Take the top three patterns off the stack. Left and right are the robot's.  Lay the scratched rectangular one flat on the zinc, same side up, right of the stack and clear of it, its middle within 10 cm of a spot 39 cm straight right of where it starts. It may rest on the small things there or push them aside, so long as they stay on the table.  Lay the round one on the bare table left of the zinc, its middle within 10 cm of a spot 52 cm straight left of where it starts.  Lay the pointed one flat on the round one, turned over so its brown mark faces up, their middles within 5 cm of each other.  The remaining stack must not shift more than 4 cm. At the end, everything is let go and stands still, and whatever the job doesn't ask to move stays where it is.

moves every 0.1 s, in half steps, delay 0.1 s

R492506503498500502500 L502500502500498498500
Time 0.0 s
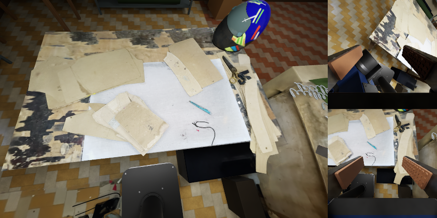C569 R608573256485582555599508514075 L354573203494584555573467560075

R487512505 L502500504500494496500
R471528511491504505500 L507502507499488492500
R453540519487508509500 L513502510497482488500
R441556519485506510500 L517506510496480485500
R433562522484506512500 L523508513494478483500
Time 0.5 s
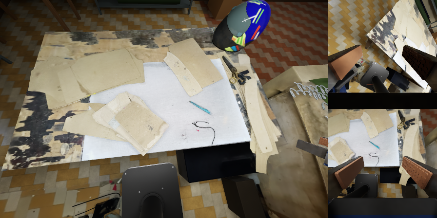C569 R599578260482584552598514511075 L357573206496583555563459566075

R429572524484506516500 L527510513492478481500
R424576525484504516500 L525512513492478483500
R424584525484506518500 L528514519490476481500
R418586526487506523500 L530516522488474478500
R416592526487506527460 L531520524487474476500
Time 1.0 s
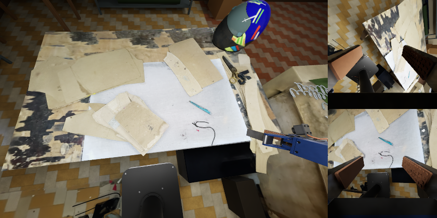C569 R577595269469584544594533503075 L366575212501586550537453580075

R416594526487504529460 L535522528487474476500
R415598524486504531460 L538528533485472474500
R413598524488504535478 L542532535483470470500
R415598520490502537495 L546538540482466468500
R417598518489500539500 L549540546480466465500
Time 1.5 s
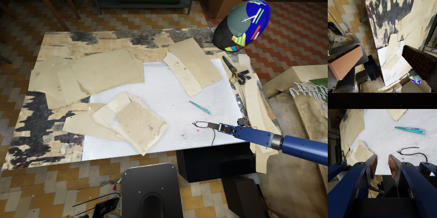C569 R553616278445574539580560497024 L377580222513590542500457590075

R422594513489498541500 L555546549478464463500
R426588511489500541500 L556548551478462461500
R437580509489498539500 L556552551478462461460
R443574503490494535500 L556552553478462461460
R454566500490496529500 L556554553478462461460
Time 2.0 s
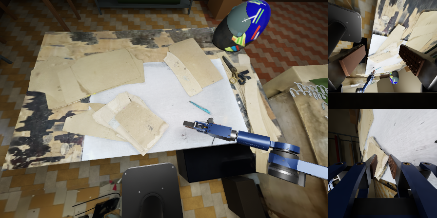C569 R532636283420551533551585493024 L392591237533587535455482587056

R460556501493498525500 L556554553478460461478
R474538501494498517500 L558556553478460461500
R486526498495498509500 L560556555478460461500
R498514500 L558556553478460461500
R504510498 L558556553478460461500
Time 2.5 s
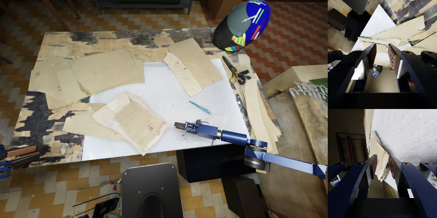C569 R524645284412538528536593490024 L408603253552577537425520563024

R506506501 L558556553478458463500
R506504501 L560558552478458463500
R504504500 L562556552480458465500
R506506501 L560558552480456465500
R504504500 L562554552480456467500
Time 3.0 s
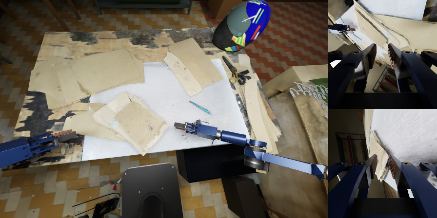C569 R524645284412538528536593490024 L423615270559565548421557522024

L561558548478456467500
L565554550481456472500
L563554548477452471500
L563556542473450473500
L565552542477452475500
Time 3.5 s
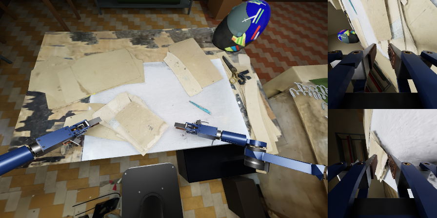C569 R524646284412538528536593490024 L436629285551559562441577475024

L562546536479456477500
L558540533480460482500
L544528521487472488500
L531516512493484493500
L516508504496494498500
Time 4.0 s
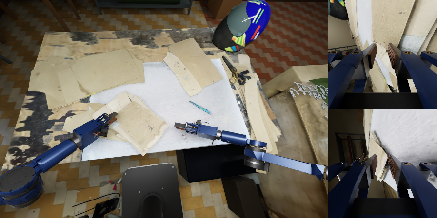C569 R524646284412538528536593489024 L448640293538563568469578445024

L508502501
L504500498
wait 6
L502504504
L501510506
L501516508
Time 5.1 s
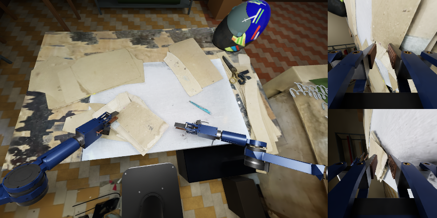C569 R524646284412538528536593489024 L449641295536563568470577444024

L503522510
L503522506
L502520502
L502514500
L500508500
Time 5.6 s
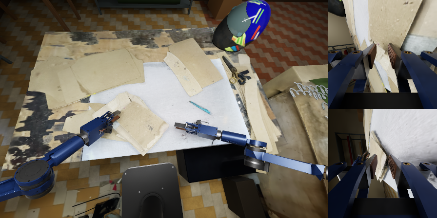C569 R524646284412538528536593489024 L450645297536563569470578444024

hold
hold
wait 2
R496502502
R490506501
R479512504
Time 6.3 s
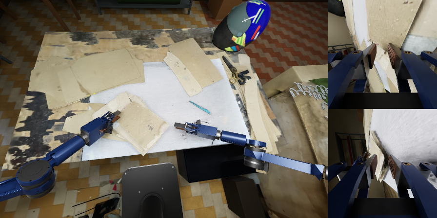C569 R524646284412538528536593489024 L450646297536563569470578444024

R471518505500502502500
R467514504
R469510504
R473504507
R475500507
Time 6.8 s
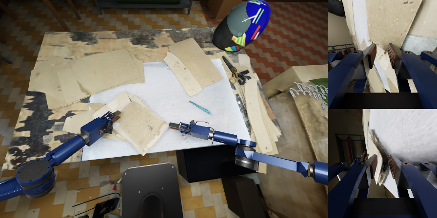C569 R517650285412537529535593488024 L450646297536563569470578444024

R481498506502500502500 L498490500
R488498503503500504500 L498482500
R496498502505500511493 L490470501
R500496500504500517493 L480460502
R502498496505500523487 L471458503
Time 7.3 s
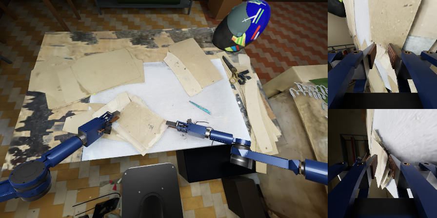C569 R513649287410531530529595491020 L449642296537564568470577444024

R502498496509500525491 L468460502
R503502494507500525486 L474472501
R502500496507500523491 L482482502
R506496497506500517500 L492492501
R508492497503500512500 L498498502
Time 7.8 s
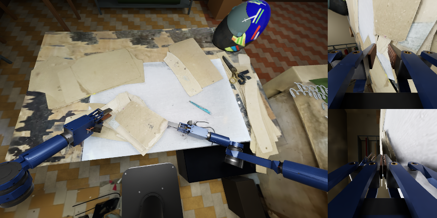C569 R514647286405508531508600498001 L443635296536563568470577444024

R519482496503500508500
R525474497
R524478501502500502499
R518484500
R508494499
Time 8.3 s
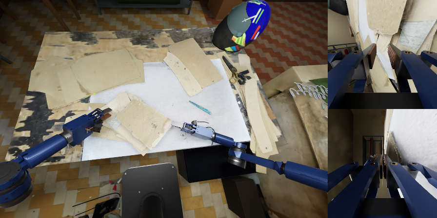C569 R519642286405502531502600500001 L442635296536563568470577444024

hold
hold
hold
R514500498500504500499
R531500496500508500499
R568504490498516500499
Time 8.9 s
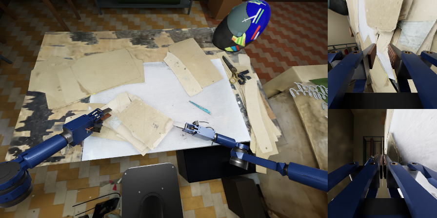C569 R522642285406502533502600500001 L442635296536563568470577444024

R596506485498524500499
R619510482496532498499
R627510481496534498499
R631510479496534498499
R632510477497534496499
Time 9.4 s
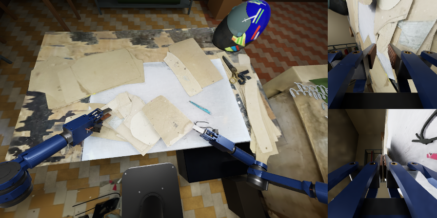C569 R549643281417503556502600498001 L442635296536563568470577444024

R632508477497534496499
R632508477496534498499
R630510477498534498499
R628512477498534498499
R607516479494528497499
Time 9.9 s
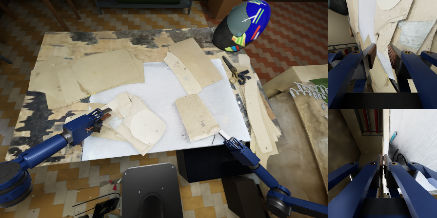C569 R583644276439505579503600496001 L442635296536563568470577444024

R589520482493522495499
R553520492487514490514 L503502504
R525522497481506488506 L505504507
R508514501474502485505 L514508516
R502510504468500482500 L521512523
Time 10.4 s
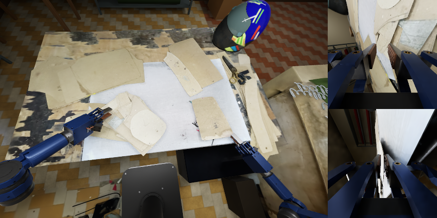C569 R599650273452521585510598482007 L443635298536563568470577444024

R503502506468500482500 L527514525502500498500
R503500506468500482500 L529516530
R506498499476500485507 L531518530
R509496491481500488507 L531518530
R515500480489500493506 L527516525
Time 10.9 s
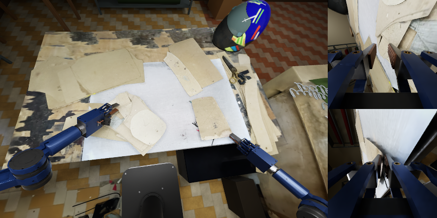C569 R600653272457550575524586456008 L449639305536563569471578445024

R519496476 L525514523
R515502478 L520510518
R508502485 L513506512
R503500492 L505502505
hold
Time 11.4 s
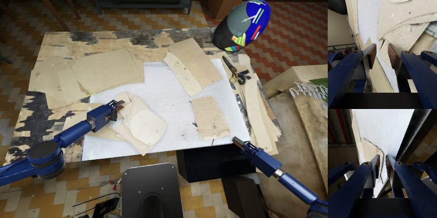C569 R602652268458554574526584453012 L454642310537562569471578445024

hold
hold
R489494507500502504500
R476488511499504506500
R447472524498508514500
R421460535497510522500
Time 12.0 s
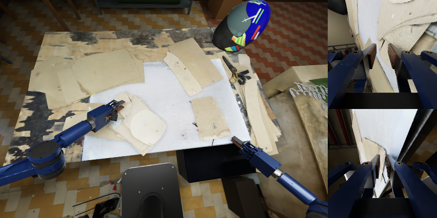C569 R599650269458553574522585452012 L454642310537562569471578445024

R404450545499512528500
R394448548496512530500
R388458547492512529500
R385464549490512531500
R380478546486510533500
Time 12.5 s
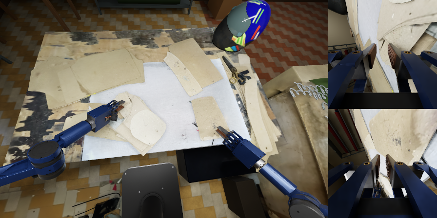C569 R574640281455546577494584446012 L454642310537562569471578445024

R376488546482510530500
R374494543481510528488
R374494543478510530488
R374494541477510527495
R372494541475510525500
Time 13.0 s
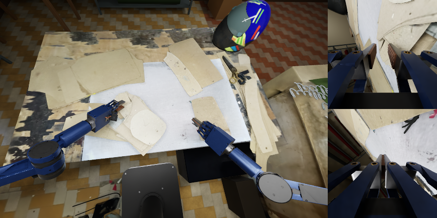C569 R543638292451548573467567434000 L454642310537562569471578445024

R370494539475510525500
R372494539473510525500
R373498535471510523500 L500502498
R375496535471512523500 L502506496
R379504532471512521500 L505512495
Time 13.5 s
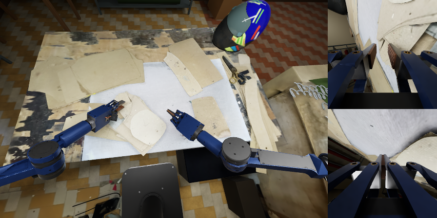C569 R511638302447555565447539424000 L455642310537562569471578445024

R386512529472512519500 L507518493498500500500
R397526522472514517500 L507520493
R405536517474514515500 L504518497
R418538512478510512500 L500518498
R430538510481510510500 L500516498
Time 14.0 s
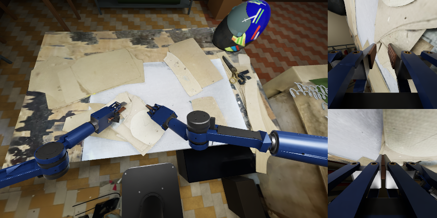C569 R485645309446562557433510426000 L456646309537563569471578445024

R453526506487508507500 L500512498
R470516500493504505500 L500508500
R488508501 L500504500
R496504498
hold
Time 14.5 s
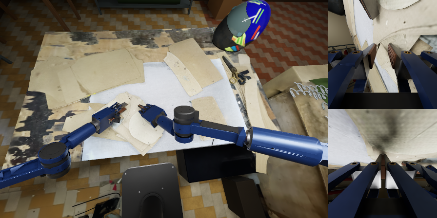C569 R475649310445564554430500429000 L456648309537563569471578445024

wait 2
R500504500
R500506500
R498504500
R500504500
R500500500
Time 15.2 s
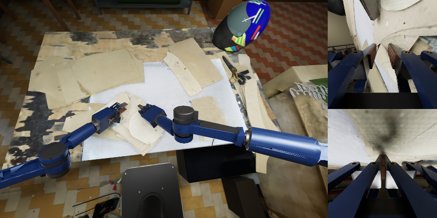C569 R475650311445564554430500429000 L456648309537562569471578445024

R500500500
R502500500
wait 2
R498500496
R497500490
R493498477
R490498469
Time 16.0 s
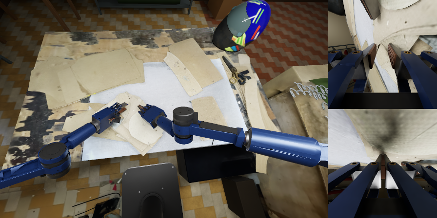C569 R475650309445563555430500429000 L456648309537562569471578445024

R487498460
R485498456
R485498454
R485498456
R485498460
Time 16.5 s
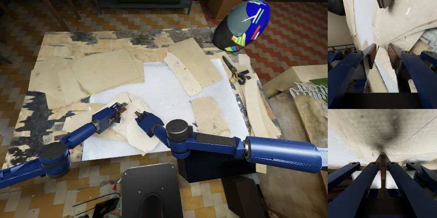C569 R472649299445563555429501429000 L456648309537562569471578445024

R487500460
R491500471
R494500481
R497500492
hold
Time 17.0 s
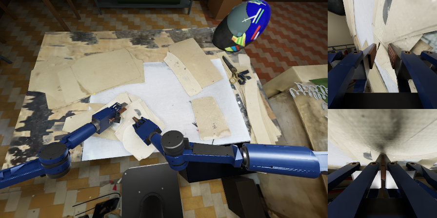C569 R470649293445563555430501429000 L456648309537562569471578445024

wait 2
L496494498
L495488495
L490478479
L486472464
L488476432
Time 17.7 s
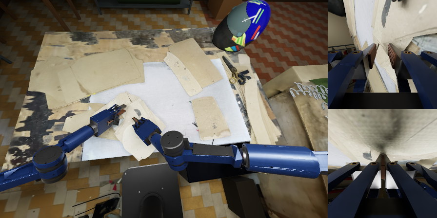C569 R470649292445563555430501429000 L455645305537563568471578444024

L495480405
L514488387500504500500
L526492380502508498500
L546496387504512497500
L557498394504514497500
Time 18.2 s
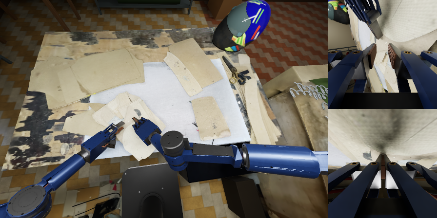C569 R470649292445563555430501429000 L458640279540561568469579447024

L554504420502512498500
L547510445502510498500
L529512473502506498500
L515512492
L506506501
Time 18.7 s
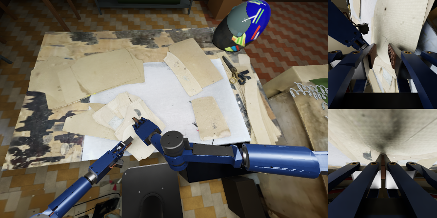C569 R470649292445563555430501429000 L469642264547559566466581452024

hold
hold
hold
L500502500
L500504500
L500504500
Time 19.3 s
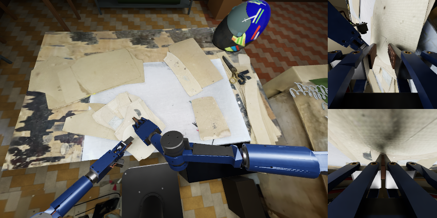C569 R470649292445563555430501429000 L469643265547559566466581452024

L500504500
L500504500
L500504500
L500506500
L500504500
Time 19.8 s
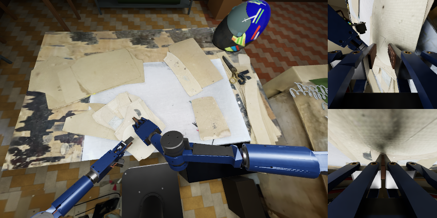C569 R470649292445563555430501429000 L469644265546559566466581452024

L500504500
L500504500
L500506500
L500504500
L500504500
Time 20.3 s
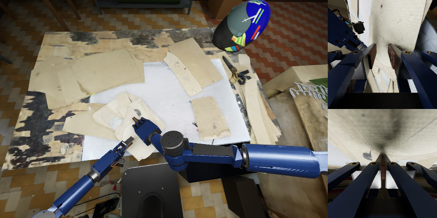C569 R470649292445563555430501429000 L469645265546559566466581452024

L500504500
L500506500
L500504500
L500504500
L500504498
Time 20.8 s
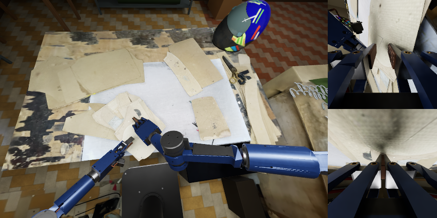C569 R470649292445563555430501429000 L469646265547559566466581452024

L500506500
L500504500
L500500500
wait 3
L500502500
L500502498
L497502496
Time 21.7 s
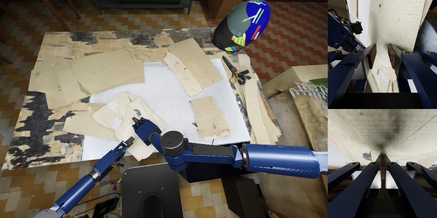C569 R470649292445563555430501429000 L469646265547558566466581452024

L495502493
L491502489
L491502487
L493502491
L495502493
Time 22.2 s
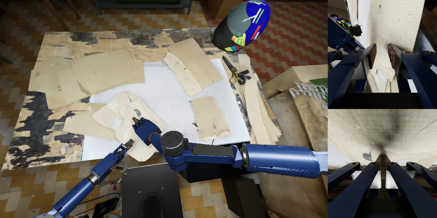C569 R470649292445563555430501429000 L469646262548558566466581452024

L496502498
hold
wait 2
R500494498 L500494500
R502488498 L500490500
R517476494 L497482496502500498500
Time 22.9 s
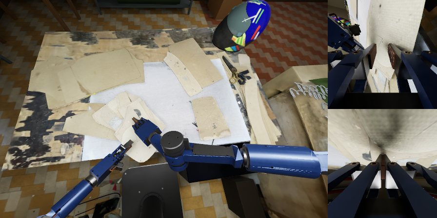C569 R470649291445564554430500429000 L468647261547559566467581452024

R529468491 L493474491504500497500
R556460489500500500515 L484480480509500495500
R579458481500500500515 L475486471513500491500
R597456479502502500529 L470496464515500490500
R603456478502502500519 L469500460517500490500
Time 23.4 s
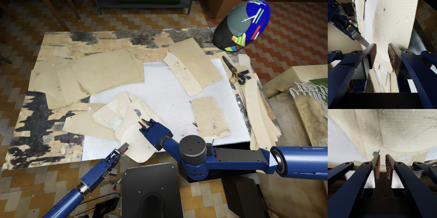C569 R483640286445564554430500429014 L464641257550550571472587459024

R605456478500500500527 L470510462513500491500
R607456479500500500518 L472518464511500493500
R605456478500502500526 L479528473508500497500
R603458478500502498518 L484536480
R591462483500502498527 L491530489
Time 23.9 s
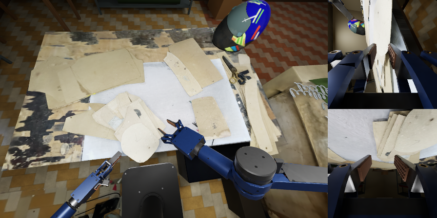C569 R509628280445564554430500429052 L457645249553539575477592468024

R580466485500502500518 L497520494
R558478491502500500512 L500508498
R539488497
R518494500
R506498501
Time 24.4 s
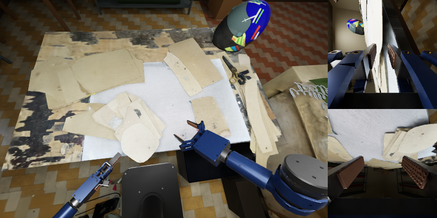C569 R524622276445563554430500429074 L456648248553539576477592468024

hold
hold
L502502502
L503504506
L508504515
L512502520
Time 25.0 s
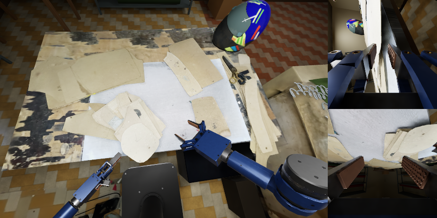C569 R525622276445563555430501429074 L457649248553539575477592468024

L515500522
L515500522
L512498518
L511498511502500498500
L505496505507500493493
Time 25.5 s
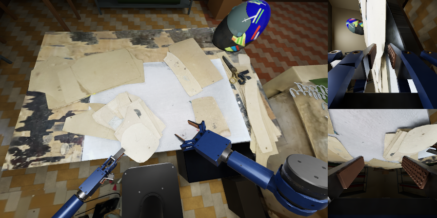C569 R525622276445563555430501429074 L460650253553539575478592468024

L502496500511500491493
L498494500519500490487
L498492496522502485491
L498494496522502485486
L497496496520500486491
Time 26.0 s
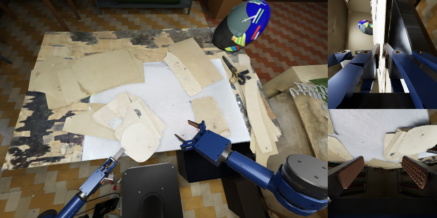C569 R525622276445563555430501429074 L460647254556521580488598483005

L495494493515500490500
L491494493513500493500
L481488494511500493500
L473484491509500493499
L475488493506500497499
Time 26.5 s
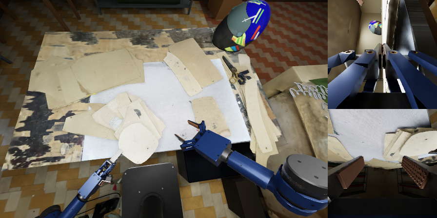C569 R525622276445563555430501429074 L458644252558505582498600496001

L480492496504500498499
L488494497
L496500500
hold
hold
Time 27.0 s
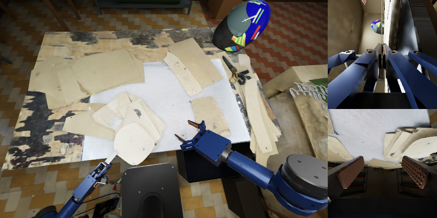C569 R525622276445563555430501429074 L454642252558502582499600498001

L484500498
L470500498500498500499
L436500498498492502499
L407500499496490502499
L385502498496490503499
L375502497496488503499
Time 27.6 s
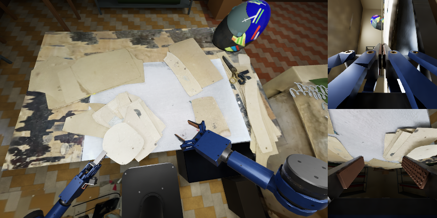C569 R525622276445563555430501429074 L439642251553504585499600496001

L371504497496488503499
L372504495496488503499
L371502497496488503499
L371502497494488503499
L373502497496488503499
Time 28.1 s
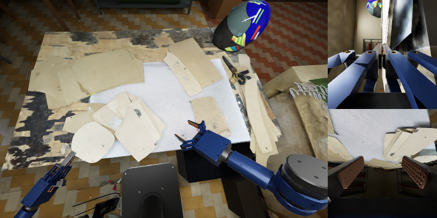C569 R525622276445563555430501429074 L406643251543508590498600492001

L373500497496488503499
L371502497496488503499
L372502495496488503499
L374502495495488505499
L373500497495488505499
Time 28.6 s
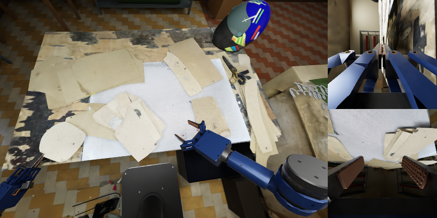C569 R525622276445563555430501429074 L373643249533513593497599487001

L375500497496488503499
L378502495494490503499
L402508496492492503499
L424514499491494505499
L460516499487496505514
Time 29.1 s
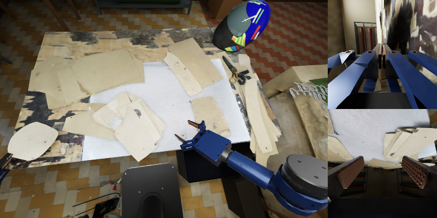C569 R525622276445563555430501429074 L343643249524519595496598481001

L484518500481498506506
L496510503475500505505
L499504506473500507500
L499500506475500507500
L500498504475500507500
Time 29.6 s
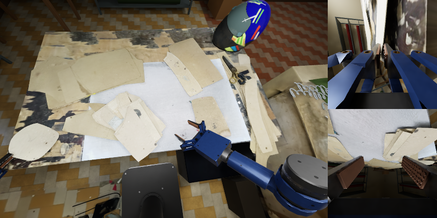C569 R525622276445563555430501429074 L339649248521541589492591460006

L497498496479500506506
L493496487485500504506
L493498477492500503505
L491498471
L493500477
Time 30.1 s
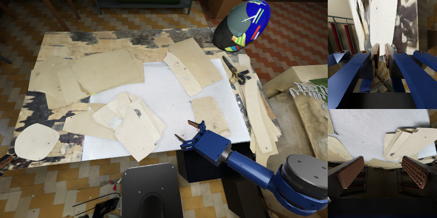C569 R525622276445563555430501429074 L339648245519554582488584448010

L496502483
L499500492
hold
hold
hold
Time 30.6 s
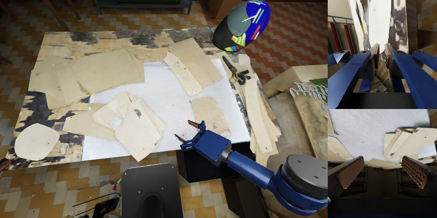C569 R525622276445563555430501429074 L338648242519554582489584447010

L505494493
L510488483
L531482474500502500500
L552478468500504500500
L585486478502506498500
L608494491504510498500
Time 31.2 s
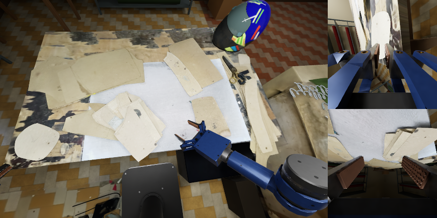C569 R525622276445563555430501429074 L347644237521553582486585448010

L627500499504512497505
L632502504504512497505
L636502506505512495505
L636502508505512495500
L636504508504512497500
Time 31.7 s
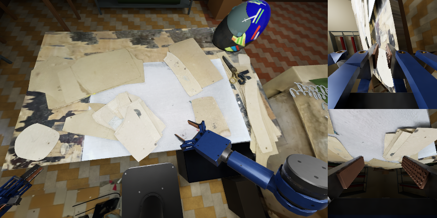C569 R525622276445563555430501429074 L379645237531550581482587454015

L636504508504512497500
L638502506503512494505
L638502506503514494500
L638502506505514495505
L638502506505512495500
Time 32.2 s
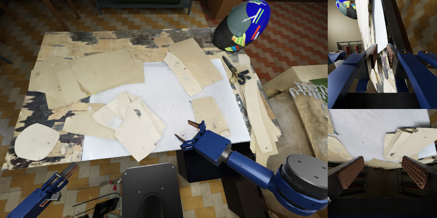C569 R525622276445563555430501429074 L415646238541546579478589459019

L638502506504512497500
L638500506504512497500
L628502511503510494500
L619506516502510496500
L594508523502506498500
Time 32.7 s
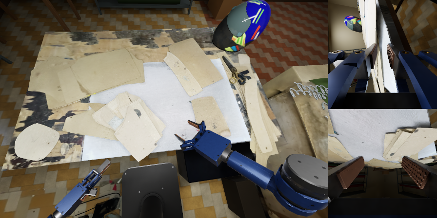C569 R525622276445563555430501429074 L448647241550542575476591465020

L575508529
L548506524
L530502516
L513502506
hold
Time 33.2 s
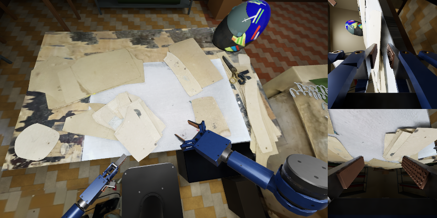C569 R525622276445563555430501429074 L462650246552541575476591466020

hold
hold
L503498504
L507498509
L512500518500502498500
L515500522
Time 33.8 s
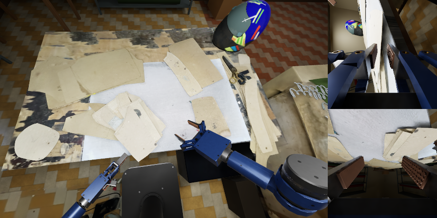C569 R525622276445563555430501429074 L464649248552541575477591466020

L515498524
L517498522
L514500520
L512500518
L509498511504500498500
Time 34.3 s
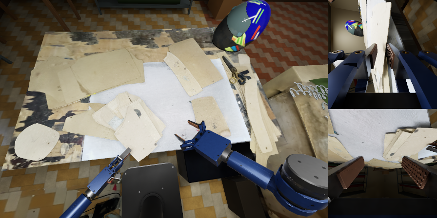C569 R525622276445563555430501429074 L467650254553541574477591466020

L503496504507500495500
L500494500513500491496
L498492498520500488500
L498494496522500486489
L498494496522500485491
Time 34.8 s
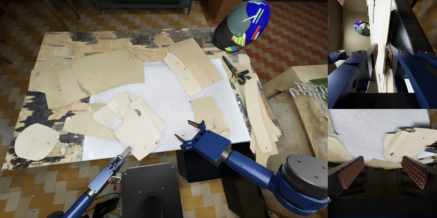C569 R525622276445563555430501429074 L468647255556527579485596478016

L499494494520500486486
L499496494517500490492
L495490495513500491500
L488482497509502493500
L480472498509502495500
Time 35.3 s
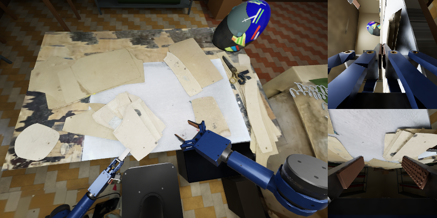C569 R525622276445563555430501429074 L467644254558508581496600493001

L474464497509500495499
L478472497504500497499
L484482498502500498499
L494490499
hold
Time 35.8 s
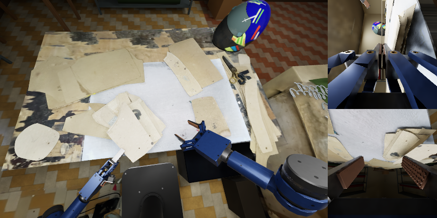C569 R525622276445563555430501429074 L463638253558502581499600498001

hold
hold
L490494499503498506499
L482490498507494513499
L462478497515488528499
L446466496521484541499
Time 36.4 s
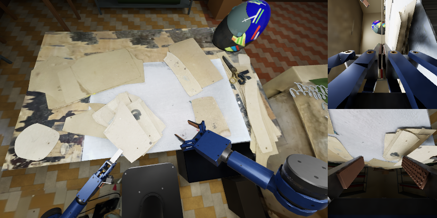C569 R525622276445563555430501429074 L460635253555502583491599503001

L430458494524480549499
L421452491528478556499
L415456490525478561499
L413462490522476565499
L410470491520476569499
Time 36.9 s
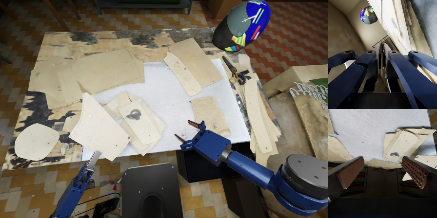C569 R525622276445563554430501429074 L440623251536505593440577520001

L409478489516476572499
L407482489513476574499
L407484489513476574499
L407494489507478575499
L407502489503478575499
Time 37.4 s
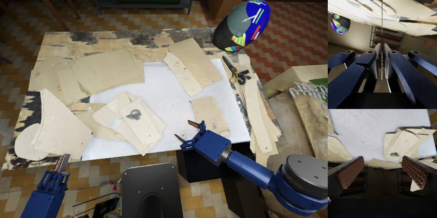C569 R525622276445563554430501429074 L415617249510506599402515509001

L405512489495478576499
L407524489487478577499
L407528489485478577499
L407532489483478575499
L407542489479480574499
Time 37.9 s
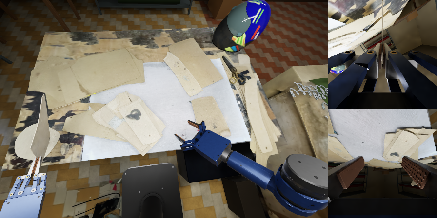C569 R525622276445563554430501429074 L389622246482511598418444491001

L407548489475482574499
L405560489467482571499
L405568489464480568499
L419566490467484556499
L436562492470488545499
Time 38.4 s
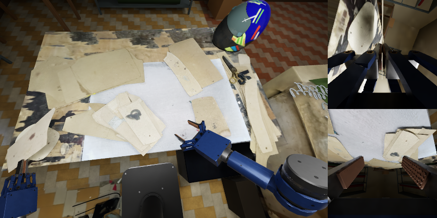C569 R525622276445563554430501429074 L364638242456517588473404505001

L460546497475494523514
L482534500477498503506
L490518501475500493505
L496508503473500487500
L495502505474500485500
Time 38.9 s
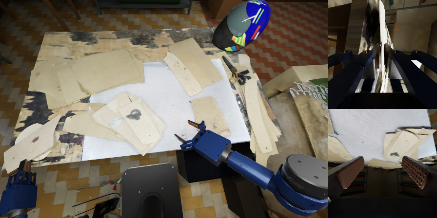C569 R525622276445563554430501429074 L357648241451534580482406529006

L496502503474500483500
L500498496479498487506
L505496489485498492506
L513500479493500495505
L513500473498500498500
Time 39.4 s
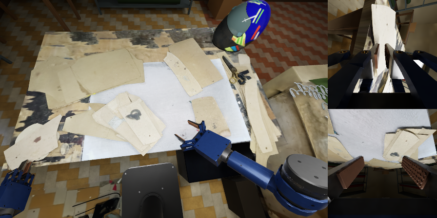C569 R525622276445563554430501429074 L358649240456554572472416546010

L513502477
L510502485
L505500493
hold
hold
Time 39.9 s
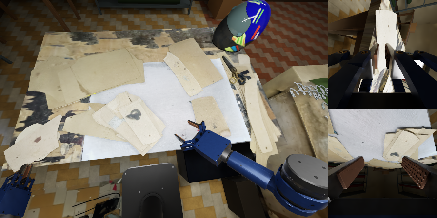C569 R525622276445563554430501429074 L359649237456554571471416546011

hold
L501496494
L503490488
L505476476
L506464464
L505452456498500500527
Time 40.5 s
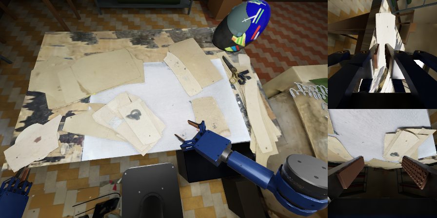C569 R525622276445563554430501429074 L361645233456554572471416546011

L504446452498500500527
L501448456500500500540
L501454458500500500529
L500468470500500500519
L500480482498500500505
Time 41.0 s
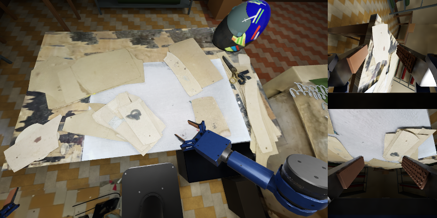C569 R525622276445563554430501429074 L362632222457555572471416546060

L499490492
hold
hold
hold
hold
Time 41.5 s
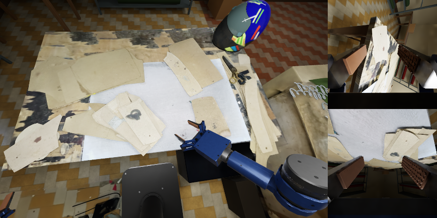C569 R525622276445563554430501429074 L362630220456555571471417547062

hold
hold
hold
hold
hold
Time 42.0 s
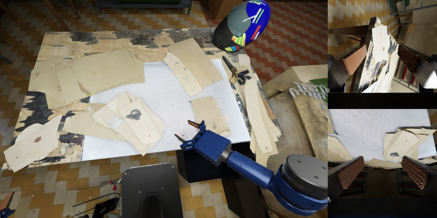C569 R525622276445563554430501429074 L362630220456555571471417547062

hold
hold
hold
hold
hold
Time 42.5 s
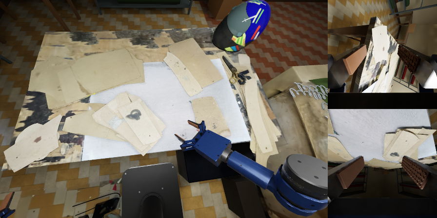C569 R525622276445563554430501429074 L362630220456555571471417547062

done
